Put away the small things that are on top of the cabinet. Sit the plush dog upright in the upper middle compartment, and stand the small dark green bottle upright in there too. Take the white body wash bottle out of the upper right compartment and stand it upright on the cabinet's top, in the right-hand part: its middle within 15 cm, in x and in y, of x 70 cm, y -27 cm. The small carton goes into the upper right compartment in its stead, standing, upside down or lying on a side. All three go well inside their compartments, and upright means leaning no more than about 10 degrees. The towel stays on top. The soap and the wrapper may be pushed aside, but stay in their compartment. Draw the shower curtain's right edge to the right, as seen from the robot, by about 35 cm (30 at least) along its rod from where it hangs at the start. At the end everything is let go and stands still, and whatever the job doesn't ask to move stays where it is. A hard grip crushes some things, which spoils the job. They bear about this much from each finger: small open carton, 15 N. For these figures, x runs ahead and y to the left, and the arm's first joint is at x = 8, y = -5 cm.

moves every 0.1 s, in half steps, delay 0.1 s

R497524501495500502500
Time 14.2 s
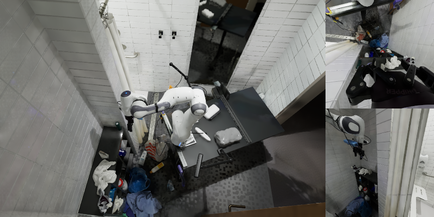C561 R440854399501596472497472404088e560785418

R496546502489498503500
R490598506478498506500
R487640506469498510500
R488672509464500514491
R490686513465500517491
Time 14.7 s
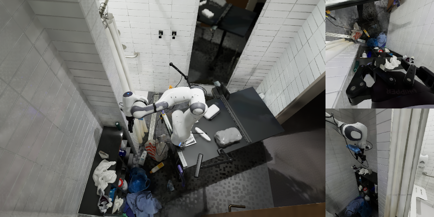C561 R439868401498593464499464407088e558784419

R494678519471500518482
R495664525476502518490
R495642534484502521483
R496626544489504524491
R502608554497504526484
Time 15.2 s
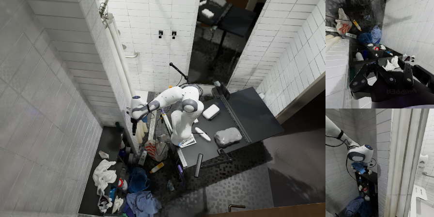C561 R439900407487585448504448415067e548783423

R508596560500506528491
R513580570505506528485
R518568577508508527492
R517552599510508527485
R516542617510508527492
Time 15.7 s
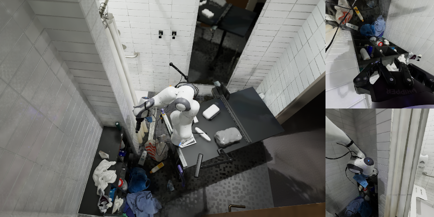C561 R441917420471582450509450414048e539782424

R509526646512508528485
R504514668513508526492
R497496684515506522489
R490484692514504520500
R492474696516502516500
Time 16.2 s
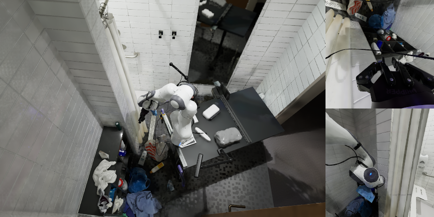C561 R445921448455578457512458410030e534783426

R499470700517502514500
R509466698521500512500
R515462697520500509500e359532484
R517458693520500509500
R513454691519500511500
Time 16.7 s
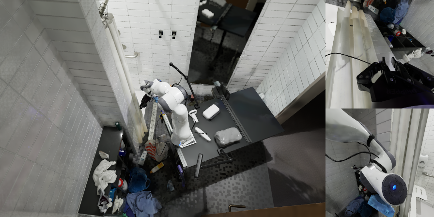C561 R448914484446577466514468406029e516785423

R507448690522502515500
R502444687522502517500
R484434682526502524500
R468424677527502529500
R460418655525502537500
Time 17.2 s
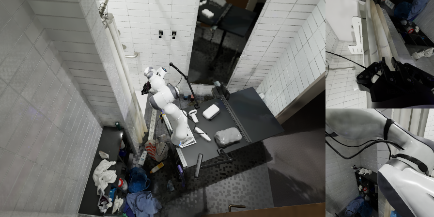C561 R450902518436574479514484402029e504791430

R459414633522502542500e489530563
R461430597517500539500e497524554
R463442573512500535500
R451474546509498521500
R436502528506498510500
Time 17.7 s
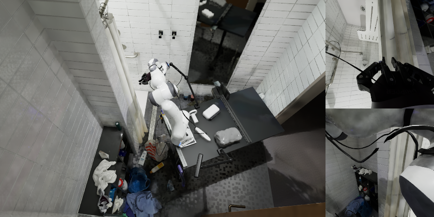C561 R444889537420559488513498401029e501796439

R434516520
R438520520
R459516523
R477506524
R489498524
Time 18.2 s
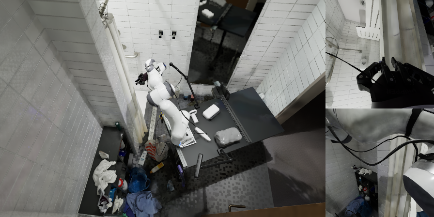C561 R436892538420558487516499401029e498799441

R493490521
R493488521
R493490521
R495492518
R496498511
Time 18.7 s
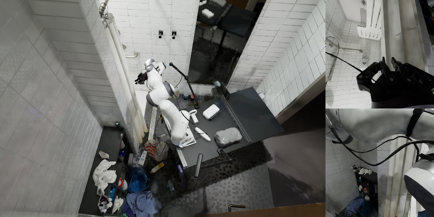C561 R435891540419557488515500401029e497799441

R497502505
R497504501
hold
hold
hold
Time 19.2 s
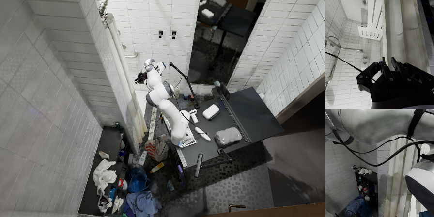C561 R434891541419557489514501401029e496800442

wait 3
R484506496
R466514490499504502500
R448524486
R435534484498506499500
R434538486499506497500
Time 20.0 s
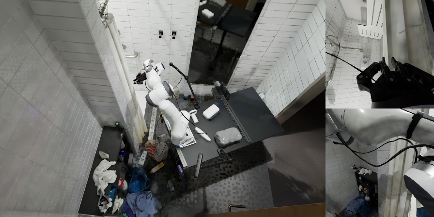C561 R429892540418556489513501401029e495801441

R437536489500504496500
R447530495
R456524500
R473514503
R486508504
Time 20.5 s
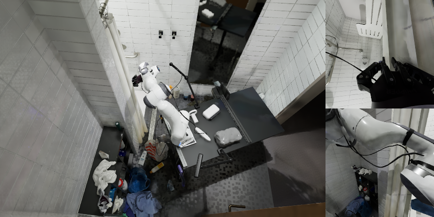C561 R419898538417556490512500401029e491804441

R494504503499502497472
R497502501499502497472
R497502501501502498472
R497502501501502498487
R498502499501500498489
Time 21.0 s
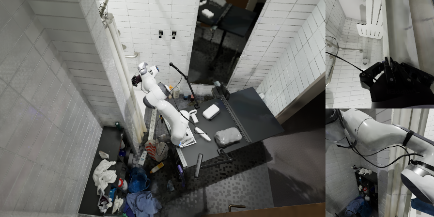C561 R418898538418556491511500401011e490805441

R499502497501500498489
R501502498501500498490
hold
hold
R502502497
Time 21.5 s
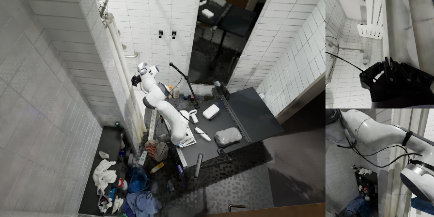C561 R417898539418556491511500401011e489805441

R502502497
R504502498
R504502498
R502502497
R502502497
R502502497
R502502497
R502502497
R502502497
R504502498
R502502497
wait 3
R504502521502504501490
R509502544504510500490
R514502584506518501490
R519502617511524501490
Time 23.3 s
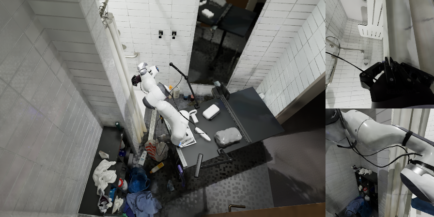C561 R418898540418557494508501400010e489805441

R519502640513526501491
R516502654513528501491
R510502660513528501492
R508502661513528501493
R505500661513528501494
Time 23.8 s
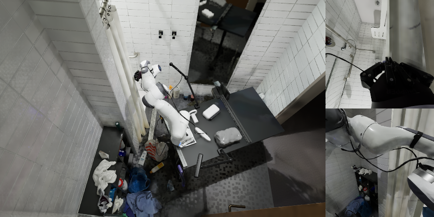C561 R423898561418555513490509401006e487811446

R504500659513528501495
R504500659513528501495
R506500660515528502496
R509500666515528502495
R512500670518530501495
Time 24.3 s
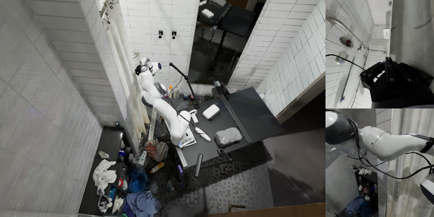C561 R426898585421554531473515405006e484821455

R515500672518530501494
R515500672518530501493e526612588
R515500667518530501492
R516500666517532503491
R514500641517526503490
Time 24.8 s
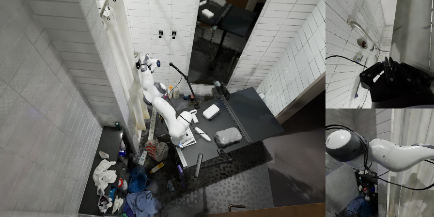C561 R429898609428551547458522412011e486835466

R510500616514522503489
R504502578511514501488
R503502552508510502490
R505502535506506501490
R509502528504506500490
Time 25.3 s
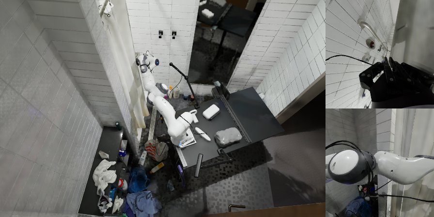C561 R430898623432548556450525417013e490848474

R513502526504506500527
R516502525504506500527
R513502521504504500527
R505500515503502499523
R488488505501496503510
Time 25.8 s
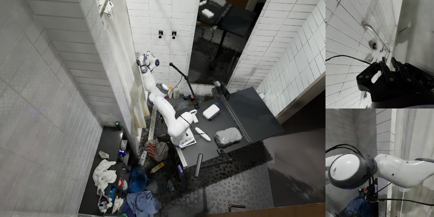C561 R433901626435548559447528420035e491851475

R482474499502496505500
R483470497
R491478495
R498488496
R503496495
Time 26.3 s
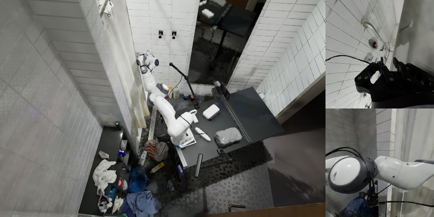C561 R431899627434546559448528420040e492853476

R503496495
R503496495
R503498495
R503500495
R503502495
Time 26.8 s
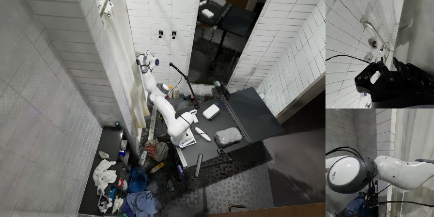C561 R431898627433546559448528419040e493853476

R503504495
R500504496
R498504495
R498502496
hold
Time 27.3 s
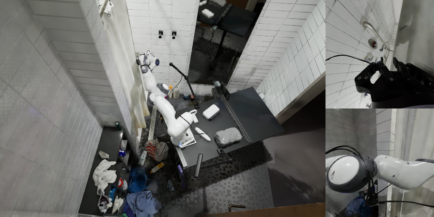C561 R431898627433546558447526419040e493852476

hold
hold
hold
hold
hold
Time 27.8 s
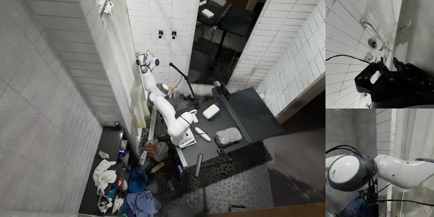C561 R431898626433546558447526419040e492852476

hold
hold
R527500497
R551500492
R583500483
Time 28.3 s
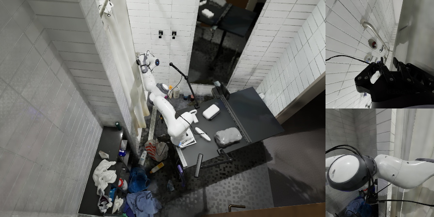C561 R433899626434547559448528419040e492851476

R604496471
R612500444496494500500
R613504419495490497500
R590512381492486493500
R572518352491484488500
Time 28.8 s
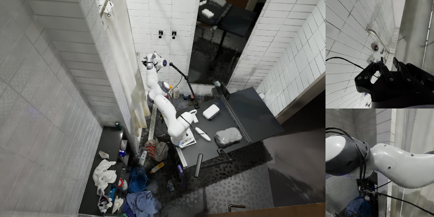C561 R452901621434549557451529418040e492838472

R544524321490480481500
R526528301489476475500
R509526289489472471506e499372389
R500524289489470471506e509380390
R496518293490468469509
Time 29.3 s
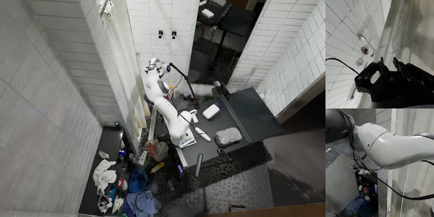C561 R458908591434560545467531411043e489818457

R495514302493468468500
R494512308494464469506
R493510314495462468500
R493508319497460469506
R491504325499460469500
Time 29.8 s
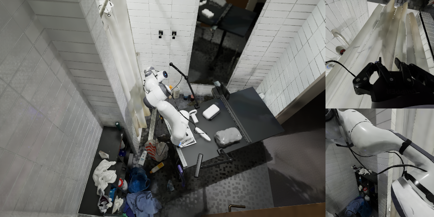C561 R453916551439575525496529404052e491802438

R492500328501456470507
R490498331500454472500
R494496333502452476507
R496494337503450479500e611438462
R500494339504448481507e622444475
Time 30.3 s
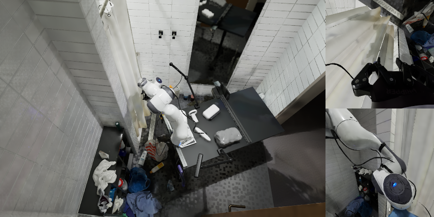C561 R450924513452588505532523408060e500792424

R500490341503448483500
R495486350504448489507
R489484358505450491500
R481482367508452493506
R473480377510454494500
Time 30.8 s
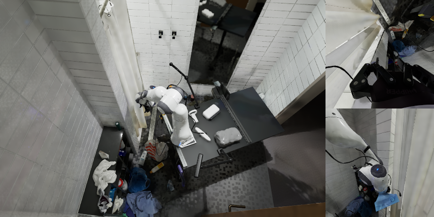C561 R451929477467594488569515429069e516785420

R464476376515452495506
R457474374518448496500
R448470369524444498507
R442466363528440500500
R436462365533440503507
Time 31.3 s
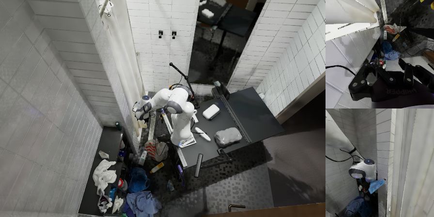C561 R448930446482597484593512465076e527782419

R434460366534440505500
R434458373536442509507
R435456380535444511500
R436456386535446515507
R436454390536448518500
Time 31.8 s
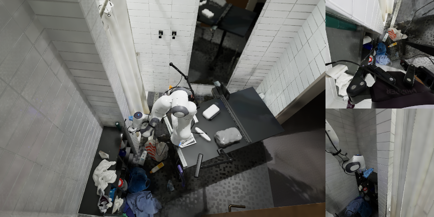C561 R441927414487599498598513515085e530781413

R432454393535450520500
R428454392534450521500
R422454391535452524500
R417458391535452524500
R414464389535452524500
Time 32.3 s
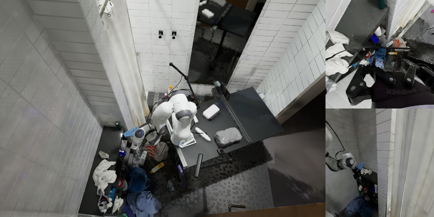C561 R437922388475596512581514557088e530781406

R411472385534452526500
R406482378533452528500
R404492370530452528500
R401500359529450530500
R399504350528450532500
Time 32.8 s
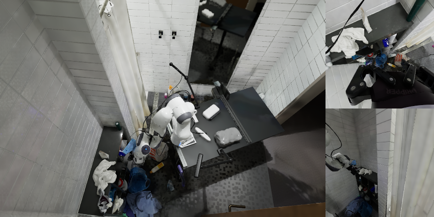C561 R431918365454587520550507586088e526782400

R397508345526448535500
R397512341525448537500
R398518336523446541500
R398522332519446543500
R398526327516446544500
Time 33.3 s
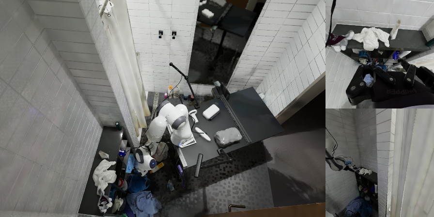C561 R422919339430570513511492599088e513787391

R398530323514446545500
R399534321513444546500
R402538320510444547500
R404542321509444549500
R406544325506444550500
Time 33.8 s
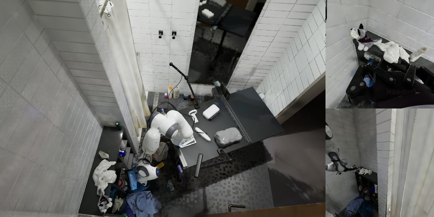C561 R413923309413547489474474593088e500798377

R410542343504448546500
R414540359501454542500
R423532392498466531500
R432522418495476525500
R442512449492488514500
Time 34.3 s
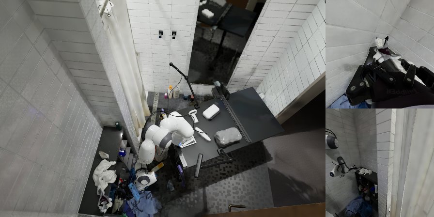C561 R406930284411526462454456577088e490812366

R449504469491494508500
R455498482490498506500
R456496489491500504500
R457498491491500504500
R457498491491500504500
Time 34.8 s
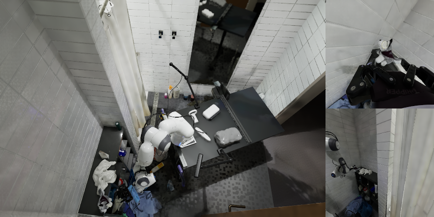C561 R404931280412523458452454575088e489816363

R461500492492500502500
R473504491493502501500
R484504491
R495502493
hold
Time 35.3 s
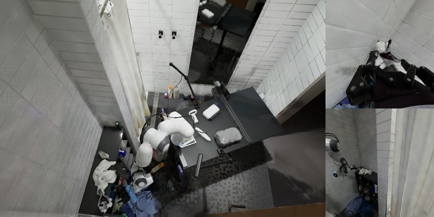C561 R399931279412520458453456577088e487818362

R504496500
R506496501
R506496501
R505496503
R503496502
R502496504
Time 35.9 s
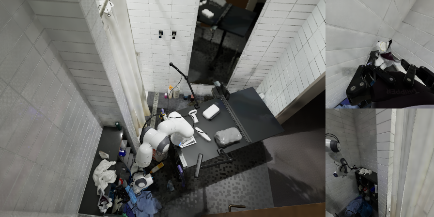C561 R399931278412520458453457577088e486819362

R502496504
R502496504
R485500494500498500500
R466502483497498501500
R436508466
R408520452496498500500
R396532448e468586468
R395542450e468596463
R409546453
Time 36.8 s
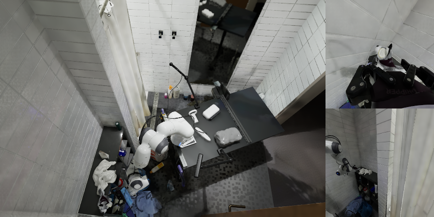C561 R389929274412519457453458578088e484823361

R426540451
R445534455
R455528463
R469522473e501548473
R479518481e505536475
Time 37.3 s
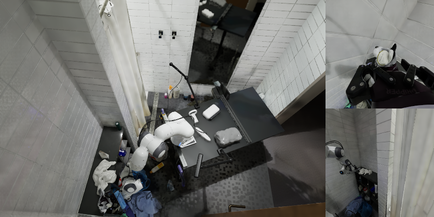C561 R378933268412519457453460579088e481833358

R488514484
R492512486
R493514489
R491516492
R491514495
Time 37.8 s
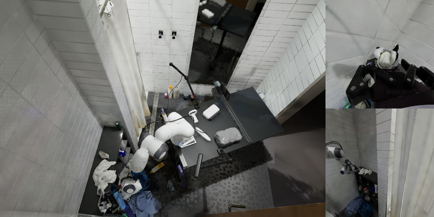C561 R377934267412519455452458577088e481835356

R493512496
R497506498500502500460
R498502499500502500460
R499498502498502499460
R501496503498502499460
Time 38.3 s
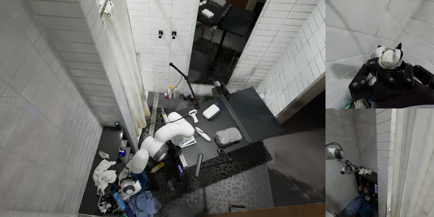C561 R376936266413519455452458577066e481838355

R500498504500502500460
R502500505500502500460
R502498504500502500460
R502498504500500500460
R502498504
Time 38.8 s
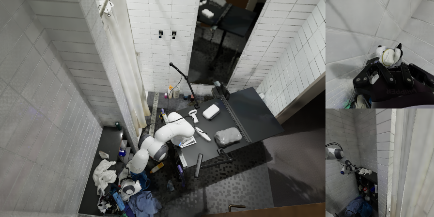C561 R376936266412519456452459578051e481838355

R502498504
R502498504
R502498504
R502498504
R503498502
R503498502
R503498502
R503498502
hold
R502498501
R502496501
R502496501
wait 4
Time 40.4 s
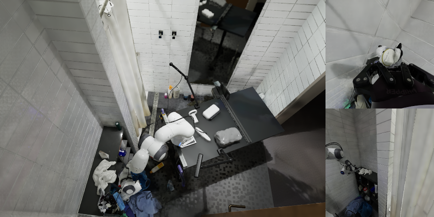C561 R376936266412519456452459578050e481837355

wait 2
R504478500
R510458503
R520434509
R529418514500502500490
R562418528502506501490e555402508
R592426541502512501490e571392508
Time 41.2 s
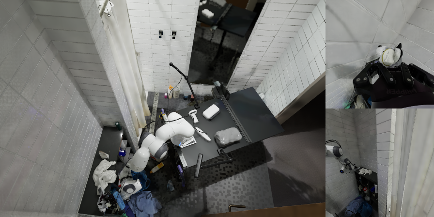C561 R378928267412518456452459578050e484830356

R621452562503520499490
R639474579503526499490
R630508595503528499490
R613532605504526500490
R582568615504524500490
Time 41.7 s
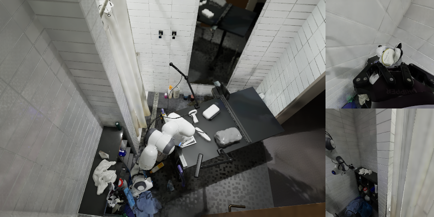C561 R399922277408518464460459582050e495815357

R556596619503524499490
R527624619501522498490
R507642612498522499490
R490660607498520499490
R479672601498518499490
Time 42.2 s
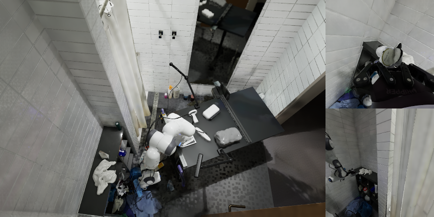C561 R410939299405518474469457585050e496817355

R472678597499518497490
R466680589499516497490
R459680580498516496490
R455684576496514495490
R455680567495512493490e455660490
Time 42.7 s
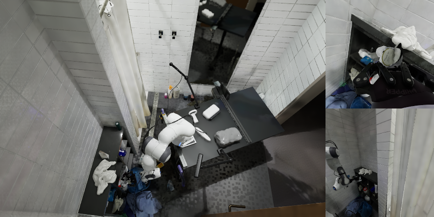C561 R408968320404521484476458588050e488837350

R455674559495512493490e462656499
R454660541497508494490
R453650522497506494490
R453624506497504494490
R455602498
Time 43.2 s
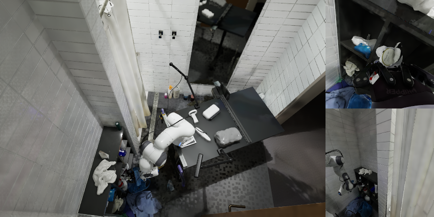C561 R403994332404525489480460589050e482858349

R466572495
R476550493
R484536491
R489530491
R490528494
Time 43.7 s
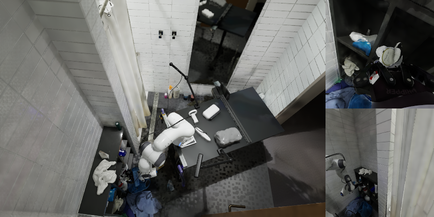C561 R400999332404525490480462590050e480867351

R490524497
R491518500
R493512501
R496504500
hold
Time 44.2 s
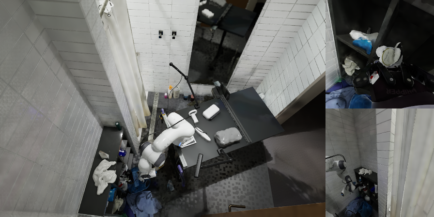C561 R398999331404526490480462590050e480870351

R501494498
R504494498
R503494499
R503494499
R503494499
R503494499
R503494499
R503494499
R482498499502494501490
R462502502502488504490
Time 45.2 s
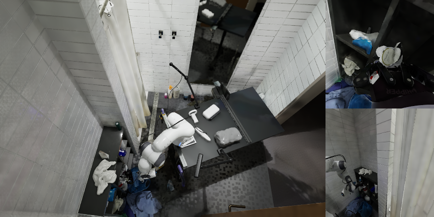C561 R398999331404526489480462590050e480871352

R433506505502486504490
R409510510502486504490
R400516514501490503490
R398520513498494503490
R405524510e494566522
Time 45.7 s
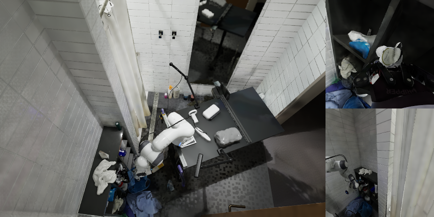C561 R386999332405526483473459587050e477872354

R409526506e498572520
R410526500
R411524495495498504490
R411524498494498503490
R409524501
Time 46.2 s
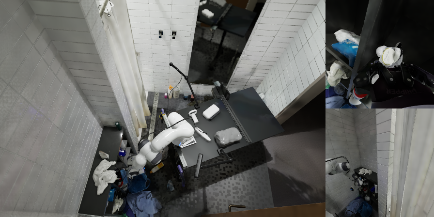C561 R369999335405526483473458587050e474878359

R428530501
R446534497
R472532493
R487530486
R497524485e515544502
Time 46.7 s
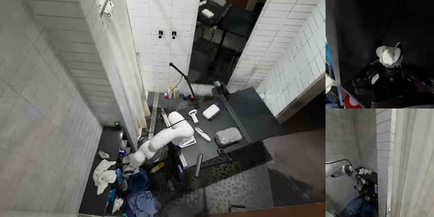C561 R358999337405525483474459587050e472886365

R503524486e514536499
R504524489
R507522488
R506522490497498501526
R508520491496500500526
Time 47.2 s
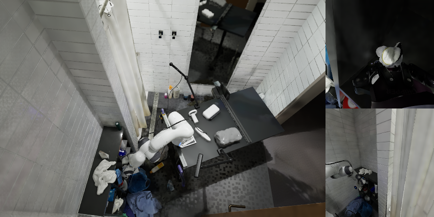C561 R357999336405524482473457586050e473888366

R508514493495502497526
R508510498495504497521
R501498503498504499508
R493490508
R493490508
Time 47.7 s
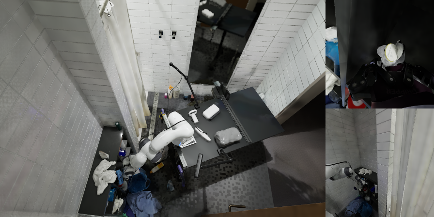C561 R359999334405524481472460587075e475892366

R493490508
R493490505
R494490503
R496490502
R497490501
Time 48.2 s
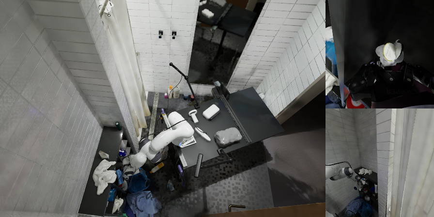C561 R358999335405525481472460587075e474892366

R497492501
R498494503
R500496504
R502498504
R502500504
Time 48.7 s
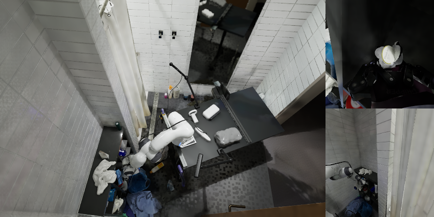C561 R357999335405524481473460587075e474891366

R503500502
R504500500
R504500500
hold
hold
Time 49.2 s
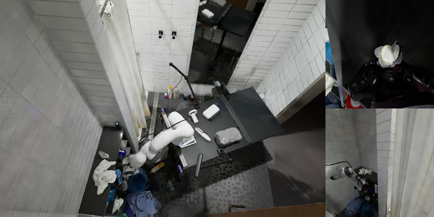C561 R358999335405525482473460588075e474891366

hold
hold
hold
hold
R521500503
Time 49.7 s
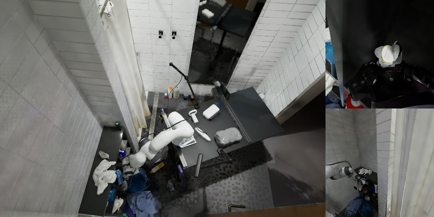C561 R358999335405525482473460587075e474890365

R543500509
R579498515
R608496516
R624490517
R631486521
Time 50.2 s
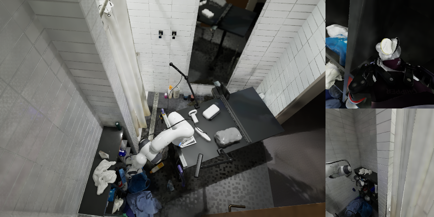C561 R367999337405524482473458587075e475886361

R626460537492514502500e540420430
R619434554488528505500e538408437
R609394567485546510500
R603364574481556512500
R591340582480564514500
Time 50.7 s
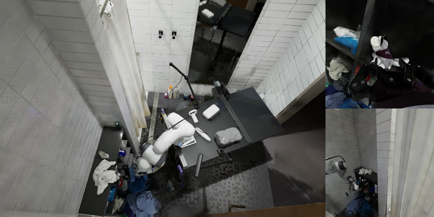C561 R390999345402521497488460591075e481872351

R581330588478568515500
R570324595477570517494
R562326597478570518494
R552330603476572518492
R543334607476576518500
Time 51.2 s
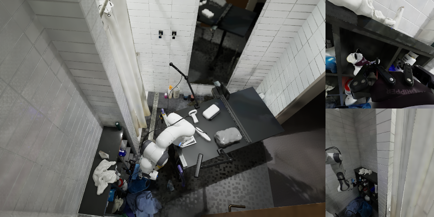C561 R406973360409513539533469589070e485847349

R527340614473580519500
R514344621473584519500
R489356629472588516500
R471368636472590516500
R444392643472588514500
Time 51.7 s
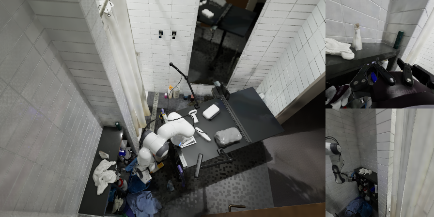C561 R412944381439512578577485562067e485825359

R421414644470588513500
R407444636472578512500
R402466628474570513500e446522559
R418496608480548511500
R433516589487532511500
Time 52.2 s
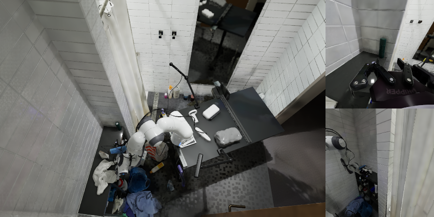C561 R402927410484524596598496518067e479816376

R452530565493516508500
R463536548498510508500
R467534525499506506500
R468526512501504507500
R466518504500502509500
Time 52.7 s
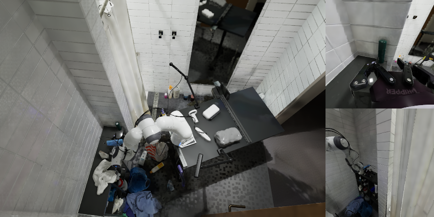C561 R399929422493528596600496508067e476817381

R463514500500502509500
R463512500500502509500
R463512500500502509500
R465512501500502509500
R470508499500502509500
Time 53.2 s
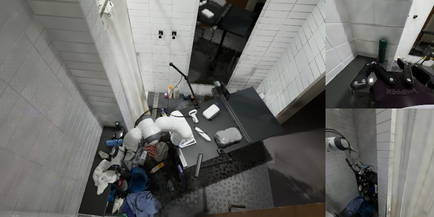C561 R398930422493528596600497508067e475818380

R479504497501502507500
R490498494
R497496494
R503492495
R505492498
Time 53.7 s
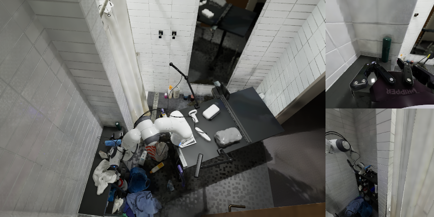C561 R394932422493528596600500507067e473821380

R507492499
R508492502
R507494504
R505494503
R506496501
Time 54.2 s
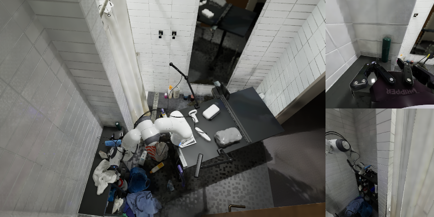C561 R394931422493527596600500507067e473821379

R504496500
R504496500
R504496500
R504496500
R504496500
R504498500
R504498500
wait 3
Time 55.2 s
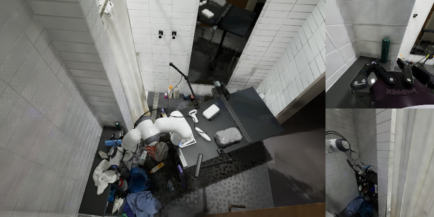C561 R395930422493527596600500507067e474821379

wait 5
R496508516498502499500
R492514535498506499500
R489524565498510499500
R485534591498514499500
R483542599498512499500
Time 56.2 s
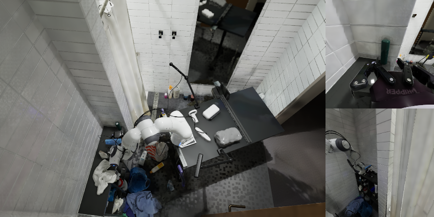C561 R395930426496527596600500505067e473820381

R484546597498508499500
R482542577
R480536560
R478528543
R476522535504494500500
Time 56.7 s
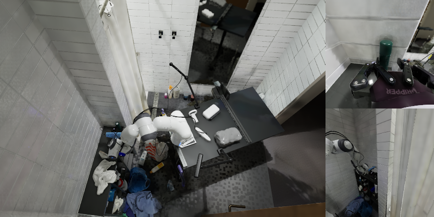C561 R396935441502530595600500498067e470822386

R476516526504494500500
R475514520504492500500
R475512516504492500500
R473512515504492500500
R473512515504492500500
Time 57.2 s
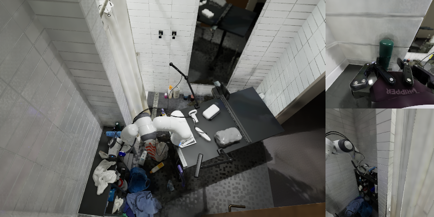C561 R396936443503530595600500497067e469823387

R473512515504492500500
R479512513504494500500
R483510509
R486506504502500501460
R489502499502500501460
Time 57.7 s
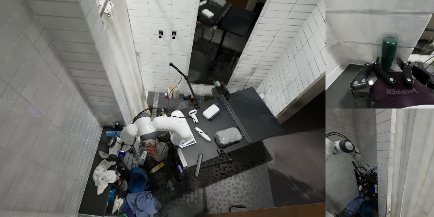C561 R394938445500528596600499500067e468824387

R494498499502500501460
R499496502502500501460
R503494502500502500461
R503494502500502500462
R503494502500502500462
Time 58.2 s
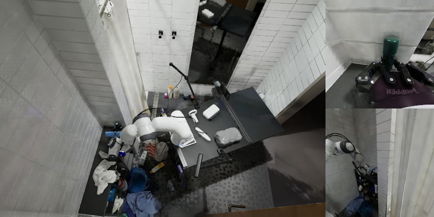C561 R392939445499528596600500501039e468826387

R503494502
R503494502
R503494502
R503494502
R503494502
R503496502
R503496502
R505496503
R505496503
R505496503
R505496503
R505496503
R505496503
R505496503
R505498503
R505498503
R505500503
R505500503
R505500503
R504486484
R504472468
R509458448501498498490
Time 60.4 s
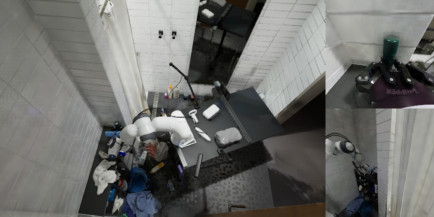C561 R393937445500528596600501500038e468825387

R512452426499494497490
R541460388496482495490
R571466359497470494490
R596488331497454494490
R608504318498444496490
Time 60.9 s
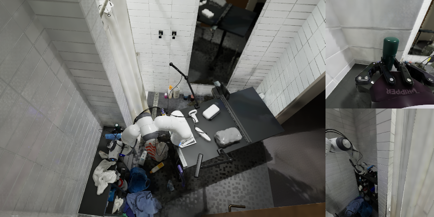C561 R397929433497527596600500503038e474818384

R595536317499432502490
R578562321499426502490
R549598332497426501490
R526624340496426500490
R502646347496430500490
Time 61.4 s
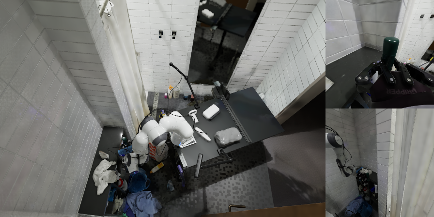C561 R413935402463526589592499539038e484812373

R488664351496434500490
R481680356497438498490
R473688353497442498490
R468696353497446498490
R468700353496448500490
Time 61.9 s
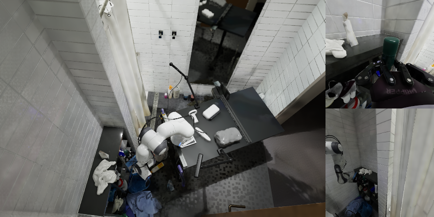C561 R412959380434527570572499569038e483827360

R470698363496454500490
R474696372496458500490
R475682398496468500490e510674455
R474668421497474498490e511664469
R474640444497480498490
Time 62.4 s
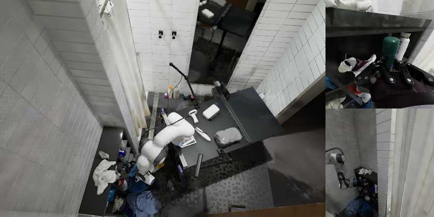C561 R407987363420526555556499583038e480853351

R476616457497484498490
R484584463497486498490
R493560464498486496490
R500544463498486496490
R505536466498486495490
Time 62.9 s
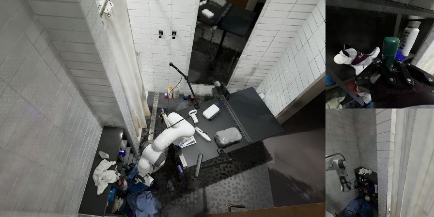C561 R403999361419525553555501584038e480867351

R507536467498488495490
R509536468498488495490
R508532474500488496490
R506524481502492497490
R503514490
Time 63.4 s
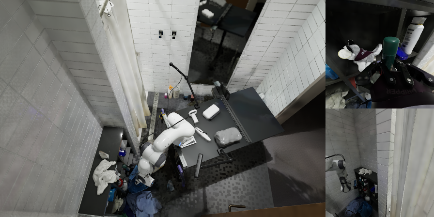C561 R403999358417527549551501586038e481869350

R499504497
R496498500
R496494502
R498494503
R502496504
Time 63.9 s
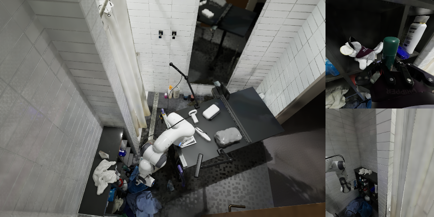C561 R403999357416527548549500587038e482871349

R503496502
R503496502
R503496502
R503496502
R503496502
R500502484497496498490
R495506465497490498490
R486512439495482497490
R479514419495476497490
R477518411497472498490
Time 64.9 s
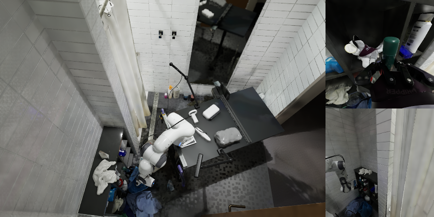C561 R402999352415530543545500589038e482871349

R476520408497472498490
R472520431497478501490
R468522452499484502490
R462522474501490503490
R459524488501492503490
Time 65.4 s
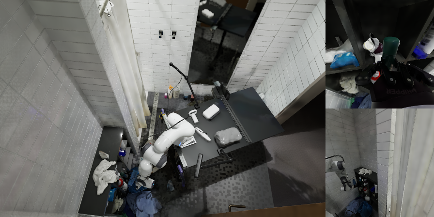C561 R398999340411533532534502594038e483872349

R457522494501494503490
R460522498
R462520499
R463518497
R464518495
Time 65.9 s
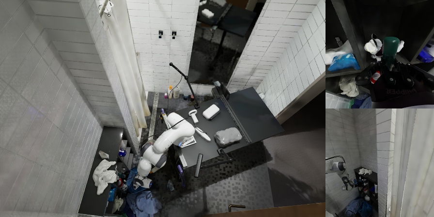C561 R392999339410533530532501595038e482874350

R464518495
R464518495
R464518495
R464518495
R464518495
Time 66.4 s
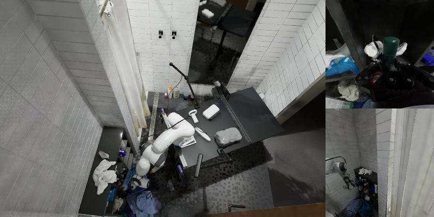C561 R387999340411533530533501595038e480876352

R464518495
R464518495
R465520496
R468518496
R475518495
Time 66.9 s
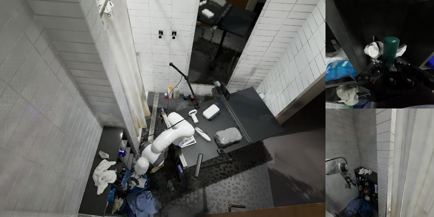C561 R381999340411533531533501595038e479878354

R482518495
R490518494
R492516493
R492516493
R492514493
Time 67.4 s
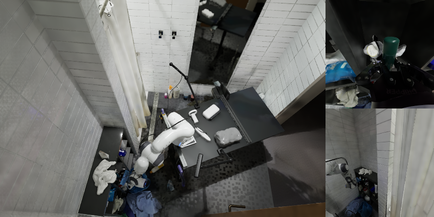C561 R380999340411533530533501595038e478880355

R494514494
R495512497
R497506498
hold
hold
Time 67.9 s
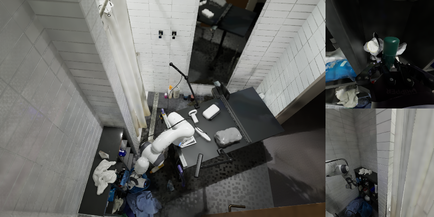C561 R379999340410532529531501595038e479883356

R500496500
R500496500
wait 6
R496496502
R488496505500498500490
R481496505500494500490
R475496507498494499490
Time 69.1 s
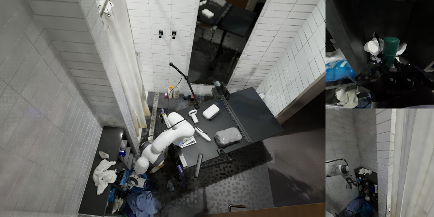C561 R378999340409532528530501595038e479883356

R475498507497494501490
R476498505497494501490
R485498503
R491500500
R498502496
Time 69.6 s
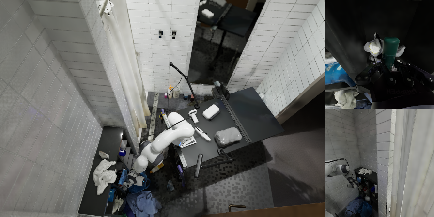C561 R374999341409532525526500596038e477883357

R500502496
R519498495495502502490
R537496496496504502490
R563490499497506501490
R586484503499510502490
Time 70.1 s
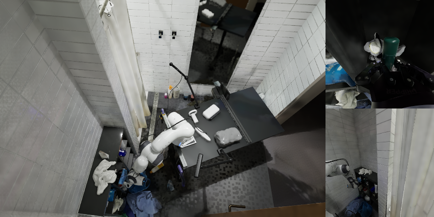C561 R375999341409532525526501596038e477883357

R598476521501516503490
R600468538501520503490
R591466570502528501490
R582466595502532501490
R574468609502536501490
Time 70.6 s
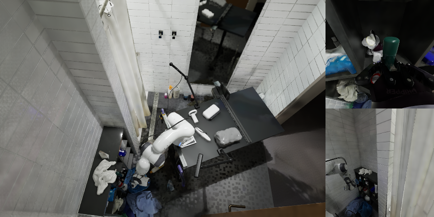C561 R388999344410532530532502595038e480878353

R572468612502536501490
R563472596501532498490
R554474579501528498490
R541474553501522498490
R532476537502516501490
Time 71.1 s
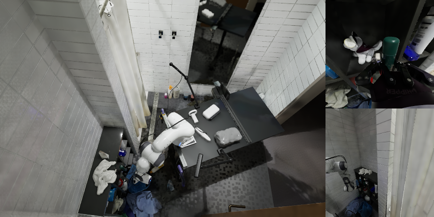C561 R395999358415532542545502589038e479873353

R529478526502514501490
R528480523502512501490
R527480522502512501490
R527480522502512501490
R522482517502510501490
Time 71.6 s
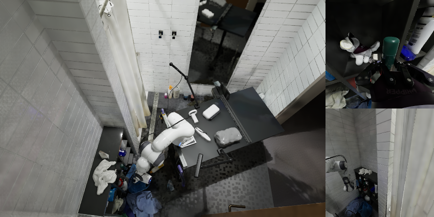C561 R396999360416532544547502588038e479872353

R515486511500506500490
R507492504
R501496503
hold
R497504501
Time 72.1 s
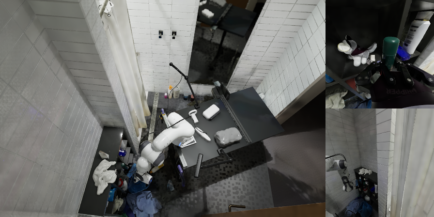C561 R399999362418532547550502586038e478869353

R497506501
R497506501
R498506499
R498506499
R498506499
R498506499
R498506499
R476512509500506500490
R457516519500512500490
R426522529500518500490
R401530533501520498490
R388532526502514497490
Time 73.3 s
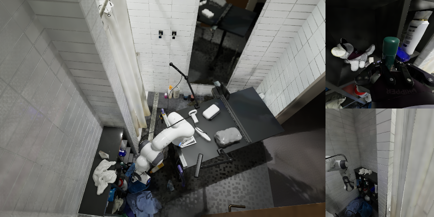C561 R394999365421531552556503583038e476871355

R388534519502510497490
R394532509
R400528503
R421532494
R441536490
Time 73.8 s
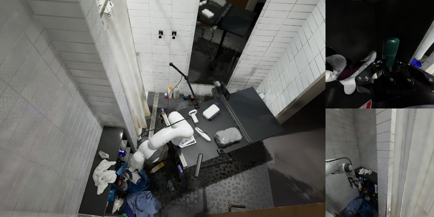C561 R376999371425532558562503578038e472880363

R464532486
R478526485504496498490
R486518485504496498490
R487510486504496498490
R486506488504496498490
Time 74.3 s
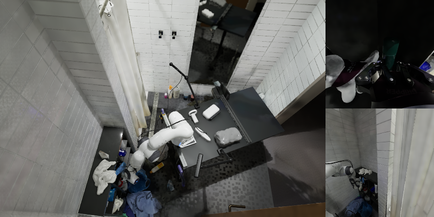C561 R372999371425532558562504578038e472886366

R486506488504496498490
R490506490503496499514
R492506493501496498514
R498504496500498500514
R498502499500498500510
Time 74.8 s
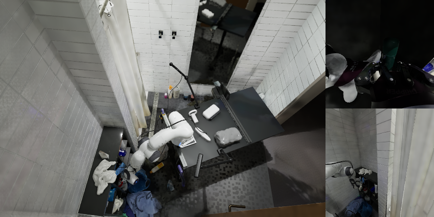C561 R370999370425532557561502579047e472888367

hold
hold
hold
hold
hold
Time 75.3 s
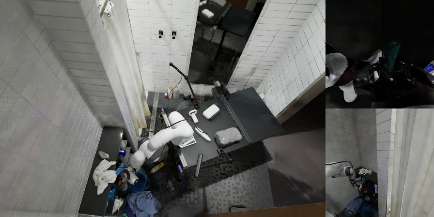C561 R370999369424532557560502580052e472889367

hold
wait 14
R521496484
R540496470
R571496448
R594490432
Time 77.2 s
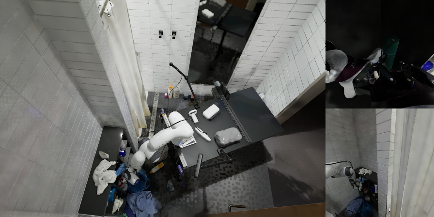C561 R373999368424533556560502580052e473888365

R605472440504500505504
R608458456505498507500
R601440500507496511516
R596430538509494512512
R586414588513490514524
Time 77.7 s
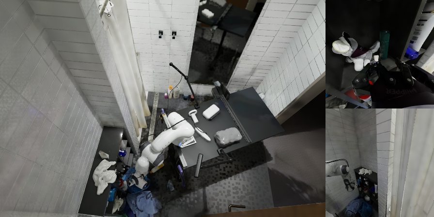C561 R391999359422528556559503581061e478882356

R577404620513484517514
R564396642513476517521
R559394651513474514511
R551396653510472510509
R545398647509472508500
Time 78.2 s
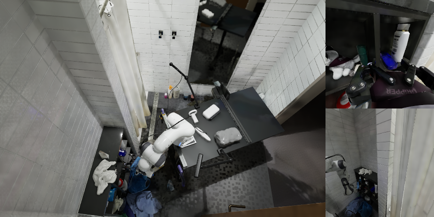C561 R404997386416515553554502584088e480870351

R529410627506474506500e508446491
R518424607505476503500e506462494
R491448564502478501500
R471470532501482498500
R456488505499486497500
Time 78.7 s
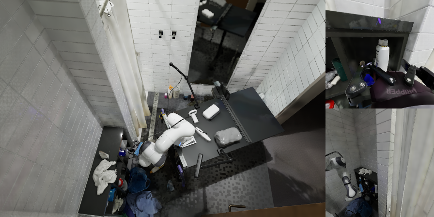C561 R408983414411508546546500589089e480864350

R449500492498488496500
R461510484496490495500
R470514480496492495500
R478516478496492495500
R483518477496492495500
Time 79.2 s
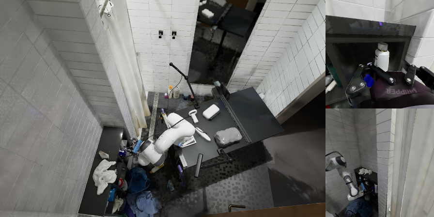C561 R403981417410506544544500590089e479863351

R483518477496492495500
R483518477496492495500
R487516483498494496500
R493512489
R497508494
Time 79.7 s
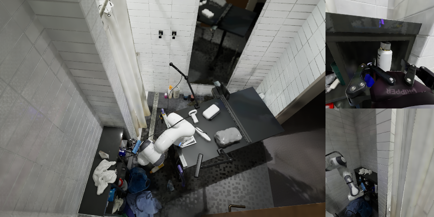C561 R401982415409508541541500591089e479863352

R500504496
hold
hold
hold
hold
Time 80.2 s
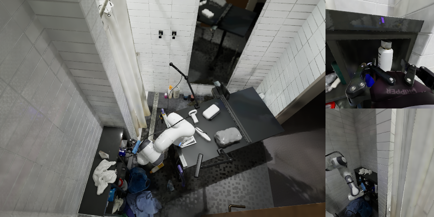C561 R401983414409509541541501591089e478863353

R500496500
R500496500
R500496500
hold
hold
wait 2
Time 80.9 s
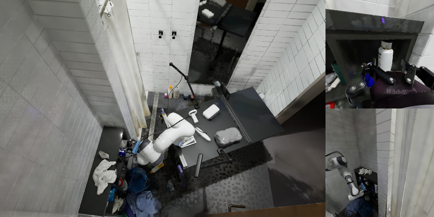C561 R401983414409509540541500591089e478863353

R484500507
R466502515
R448504523
R435510530
R432518535
R434524536
R437526533
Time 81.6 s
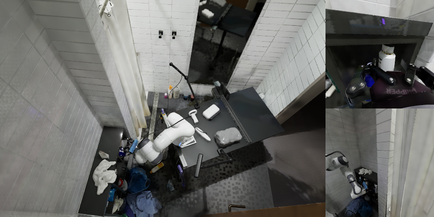C561 R392981417409507540541500591089e475863356

R440528528
R448528523
R452528519
R458528517
R462528515
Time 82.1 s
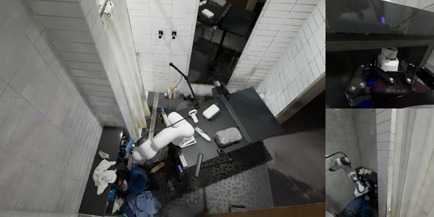C561 R383982422409507541541500591089e472865360

R472526512
R480524507e491518516
R488522505e493516512
R492522502
R493522501
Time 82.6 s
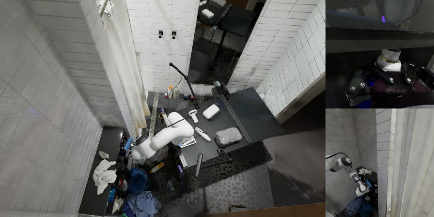C561 R380982424409507541541500591089e470867362

R494520499
R496520500
R496514502
R496510502498500499460
R499504502498500499460
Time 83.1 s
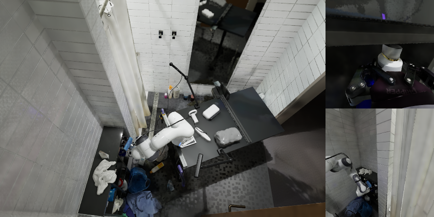C561 R380985423409508540540500591089e470868363

R500500500498500499460
R500496500500500500460
R501498498500500500460
R501498498500500500460
R501498498500500500460
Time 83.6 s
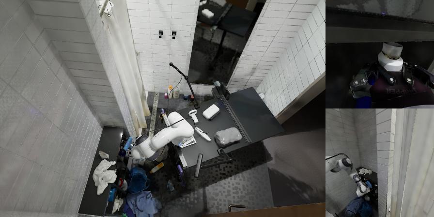C561 R379985424409509540540500591066e470869363

R501498498
R501498498
R501498498
R501498498
R501498498
R501498498
R501498498
R501498498
R501498498
R501498498
R501498498
R501498498
R501498498
R501498498
R501498498
R503498499
R503498499
R502490501
R502484501
R525484496
R550484494
R584484490
R613484491
R631486492
R637486493
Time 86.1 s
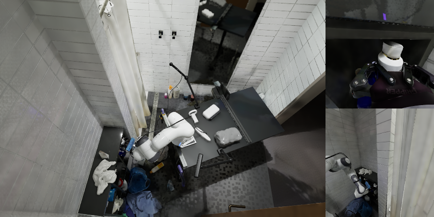C561 R387986421408510538539499592066e472867360

R633478504499508502490
R626468517502510501490
R623440538504518500490
R620410552508526502490
R597360553505534507490
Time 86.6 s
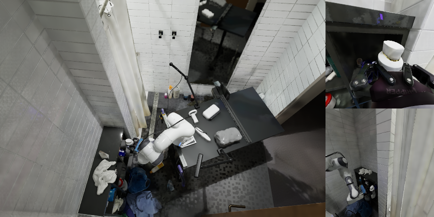C561 R410986421410513541541497591066e477863354

R576318545503538511490
R551282531500536512490
R540260523500534509490
R531254518499530506490
R531254515498526503490
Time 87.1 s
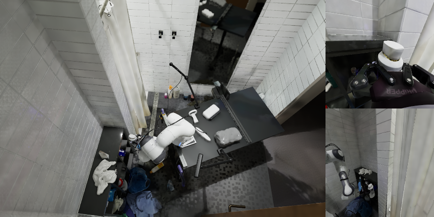C561 R419962424417511555555498584066e482840354

R527266513498520503490
R525278509498516503490
R512292507498510503490
R498302503498506503490
R469318501498500503490
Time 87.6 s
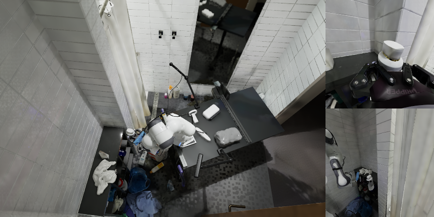C561 R420926424422511561561498579066e498804370

R446330502497496505490
R416362505499492506490
R396392510499492506490
R374432516502492505490
R352460517505492507490
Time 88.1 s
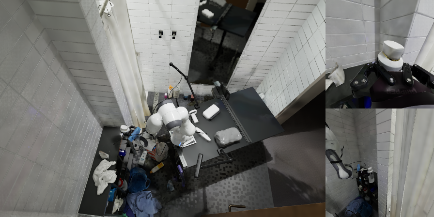C561 R409904421418513556556500583066e511787392

R351482519507494508490
R356500519509494508490e411554438
R369524520509496508490e401568428
R380540517507498508490
R397544515504500509490
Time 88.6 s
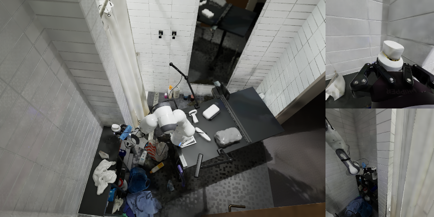C561 R391904423416514553553499585066e504791389

R409542510503500511490
R428532510503500511490
R444524510503500511490
R456508512501502510490
R464498512500502509490
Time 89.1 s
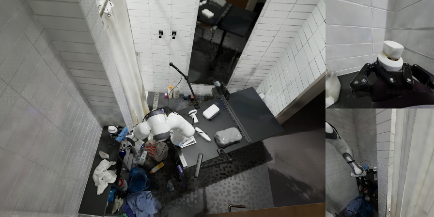C561 R382913423415512552552497585066e493801380

R472498509498502508490
R474498508498502508490
R474498508498502508490
R475498507498502508490
R475498507498502508523
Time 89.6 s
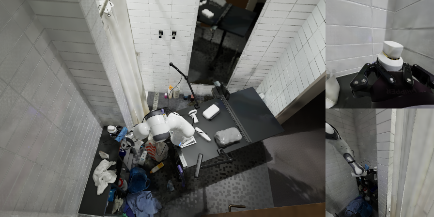C561 R380913424415511552552498585066e492802380

R481496505499502506523
R489498503500500504523
R496498502501500503518
R505502503502500501505
R510502503
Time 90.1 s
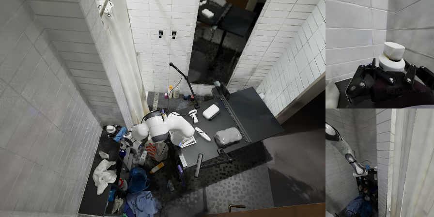C561 R377912424415508552552501585088e490804379

R509502500
R509500500
R509500500
R509500500
R508500502
R506498501
R504498500
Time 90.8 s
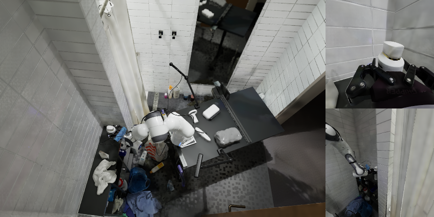C561 R377913425415508552552500585088e489804379

R503496499
R502496497
R502496497
R502496497
R501496498
R501496498
R501496498
R501496498
R501496498
R501496498
R503496499
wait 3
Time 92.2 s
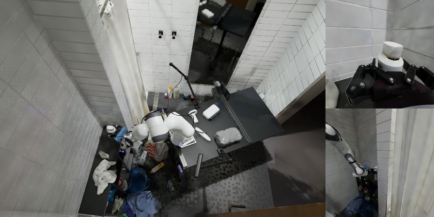C561 R378913425415508552552500585088e490803379

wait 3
R520500486
R541500473
R574500455
R600498442
R609510426495496493496
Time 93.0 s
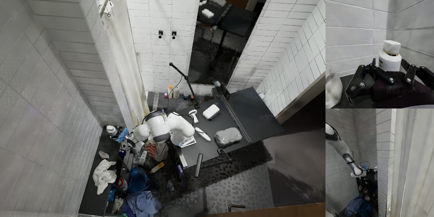C561 R383913420414508551551500586088e493802378

R606522415493490484500
R576534394490478478487
R547542377488470472491
R505550353488460468486
R473554337490452465494
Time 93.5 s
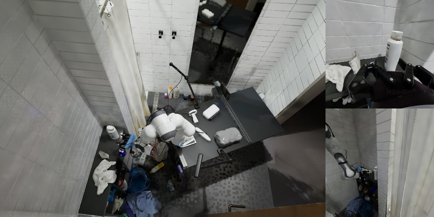C561 R399920400410520538539500592076e501796378

R446552348493454468495
R426550359495456472500
R411550394498466478500
R405560425501474482500
R409566466502488488500
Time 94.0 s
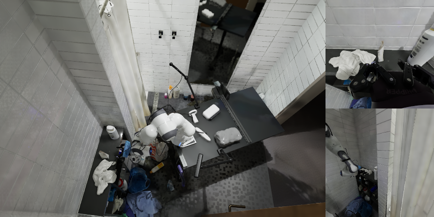C561 R392925373408537510511502599070e501796378

R420568491502496492500
R441562499501500494500
R460552498
R473542494498498495500e464532491
R478534494
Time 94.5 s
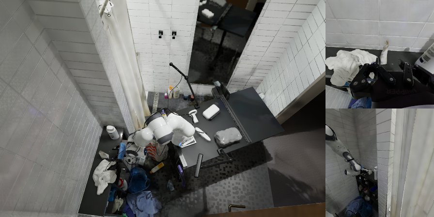C561 R384929371408539508509500600070e495802374

R480528495
R480526498
R482524499
R486522497
R493516496
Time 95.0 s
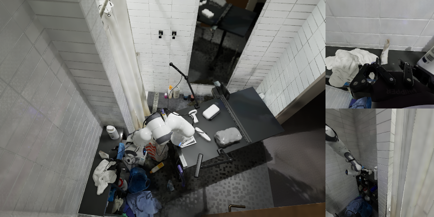C561 R382932371409540507508500600070e493803375

R498508496
hold
R503494499
R502492501
R503492502
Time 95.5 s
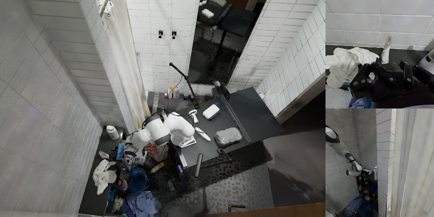C561 R381934371409541507508501600070e491805374

R503492502
R503492502
R503492502
R503492502
R503492502
R483502502500504500500
R461514503500506500500
R434528506500508500500
R413544511503510499500
R411556511503510499500
R416564510503508499500
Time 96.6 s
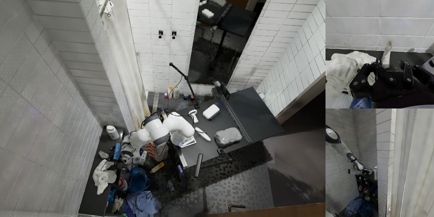C561 R373933371409540508509502600070e488807374

R433564505503506499500
R448558503501506498500
R466546499
R479536497
R489528496
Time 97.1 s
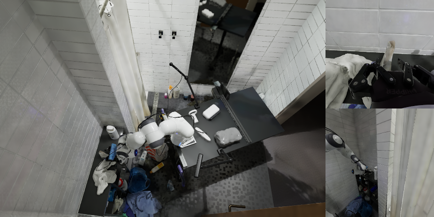C561 R364939373409540509510500599070e482816372

R493524496
R494522499
R496518500
R496512502
R496504502
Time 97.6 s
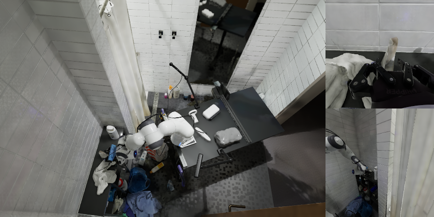C561 R363942372409541511512502599070e480818371

R499496502503500499470
R499492502503500499470
R502494501503500499470
R503494502503500499485
R504494500
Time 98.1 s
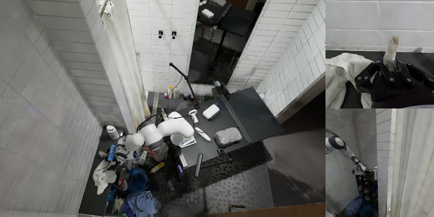C561 R362943372409541511513501599040e479819371

R504494500
R504494500
R504494500
R504494500
R504494500
R504494500
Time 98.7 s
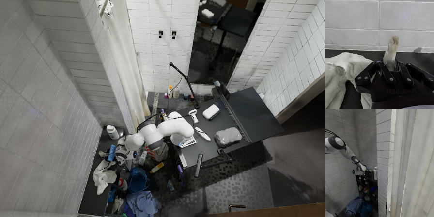C561 R362943372410541512513500599040e479819371

R503496502
R503496502
R503498502
R505500503
R505500503
R503500502
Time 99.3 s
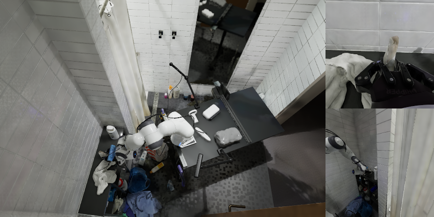C561 R362942372410541512513500599040e480819371

hold
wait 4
R503488499
R504476500
R518458496
R532444495
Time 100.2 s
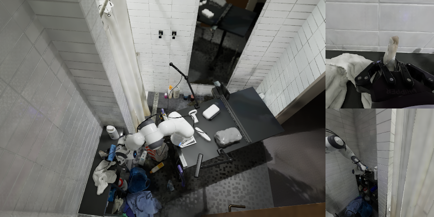C561 R363941373410541512513500599040e481817371

R540446495
R542450494
R531468497
R519482499
R508494502
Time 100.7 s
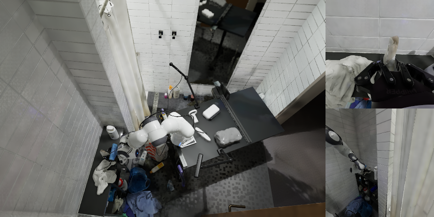C561 R368932372410541512513500599040e486810373

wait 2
R497500498
R495500497
R495500497
R497502498
R496502500
R496502500
R496502500
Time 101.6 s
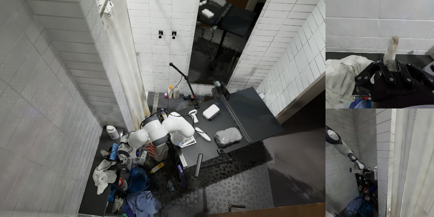C561 R369932372410541512513500599040e488808373

R497502498
R520502505
R542502510499502502500
R594500526499508502500
R640496538497512501500
R675494549496514500500
R694492555495514502500
R686506565493516501500
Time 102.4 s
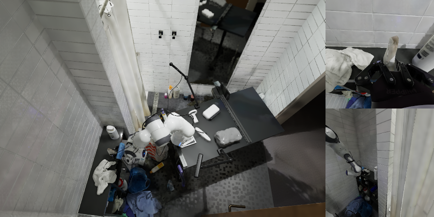C561 R385935377410541517518498598040e492805373

R671524567493516501500
R636554568493516501500
R605578566493516501500
R567612568495514502500
R537646572496514502500
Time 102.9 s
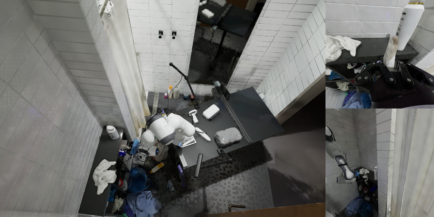C561 R413943391413541526528498596040e497803372

R512676576497512501500e386658438
R494696575496512500500e375684449
R476708574494512499500
R467710571492510498500
R458710566488508498500
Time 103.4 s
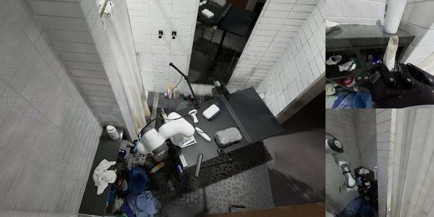C561 R416968406415539534535496593040e482826363

R455708559486504497500
R449690549484502496500
R447674541481500494500
R444644526481500494500
R444618514479500493500
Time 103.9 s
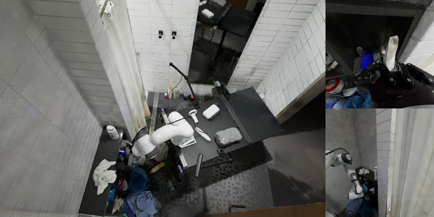C561 R407998419416540537539498592040e468855366

R435582502481500494500
R426556497483498493500
R417540496487498495500
R414532502490496494500
R413532503492496493500
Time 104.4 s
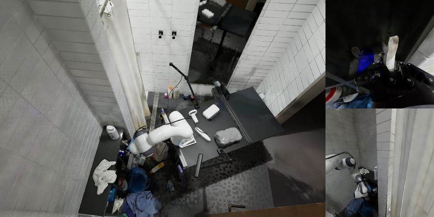C561 R394999421417542536541503591040e464865373

R415536507493496492500
R427540507495496493500
R440542505495494493500
R460550502494494494500
R477556501494494494500
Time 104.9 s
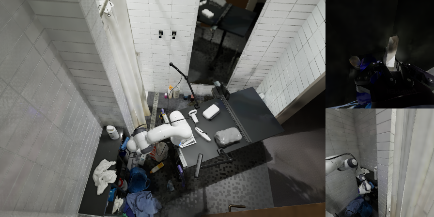C561 R379999423417543536542503591040e462869379

R490552497494494494500
R498544496495494493500
R500534496495494493500
R500528496495496493500
R500524496494496494500
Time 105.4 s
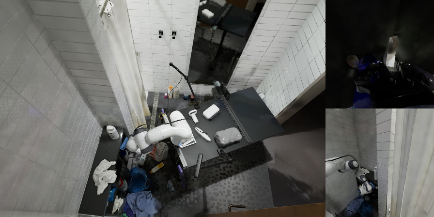C561 R377999423417543535541504591040e461873381

R499524497494496494500
R501520498496496495514
R501516498495498497514
R501512498496500500513e496502516
R500506496
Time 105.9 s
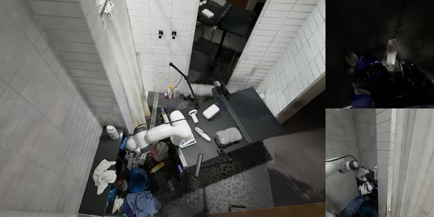C561 R377999423418546533539503592053e461874382

R500500496
R499496497
R499496497
R501496498
R501494498
R501496498
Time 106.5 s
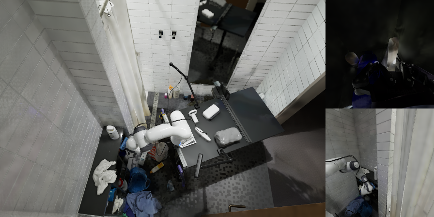C561 R377999423418546533539505592053e460874384

R503496499
R503498499
R504498500
R504498500
R504498500
R504498500
R504498500
R504498500
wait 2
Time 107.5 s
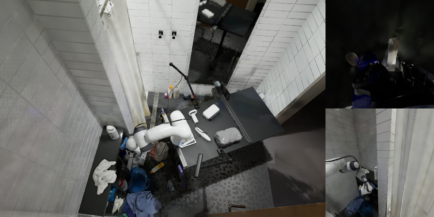C561 R377999423417546533539505592053e460874384

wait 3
R499496502
R499496502
R499496502
R519492495
R538490485
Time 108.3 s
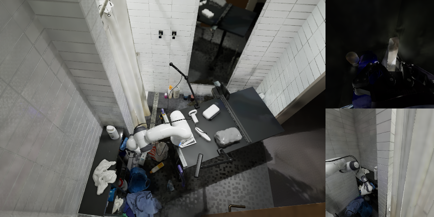C561 R377999422417546533539505592053e461874383

R573482477
R599476471
R616466462502502501500
R622456459504504505500
R622448452510508510510
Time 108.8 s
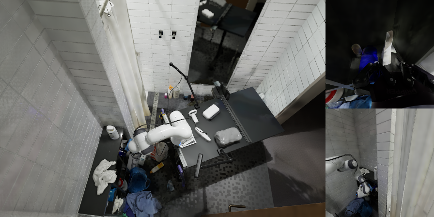C561 R391999418416545531537505593053e463870376

R617442447513514514510
R612442444514514515516
R605446445516514516507
R582454461515512513508
R561464477514510508500
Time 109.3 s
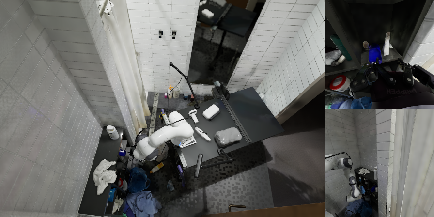C561 R412999406414535536540504592069e469865364

R533474498511510504500
R514480512509512500500
R504486518507512499500
R502488517505512498500
R502488517505512498500
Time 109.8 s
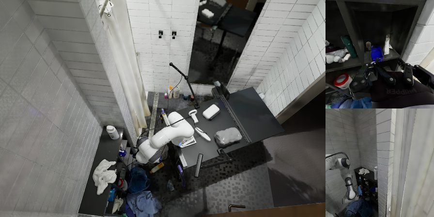C561 R417999402412531536539503592071e473865359

R502490517505512498500
R502492513505510498500
R502498508504506498500
R503502502
R504504500
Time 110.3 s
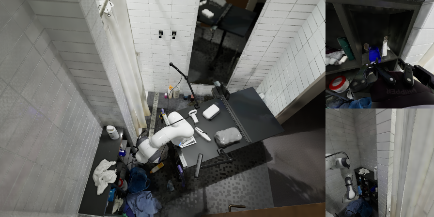C561 R417999404414530541543501590071e472864359

R504504500
R503504499
hold
hold
hold
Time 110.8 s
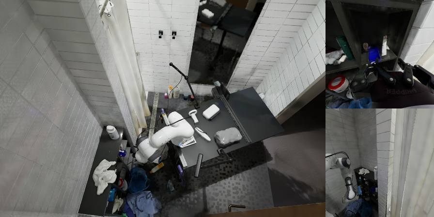C561 R418999404414531542544500590071e472863360

hold
hold
hold
hold
hold
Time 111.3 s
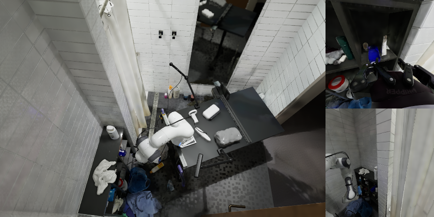C561 R418999404414531542544500590071e472863360

hold
hold
hold
hold
hold
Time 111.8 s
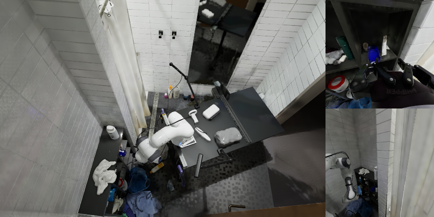C561 R418999404414531542544500590071e472863360

done
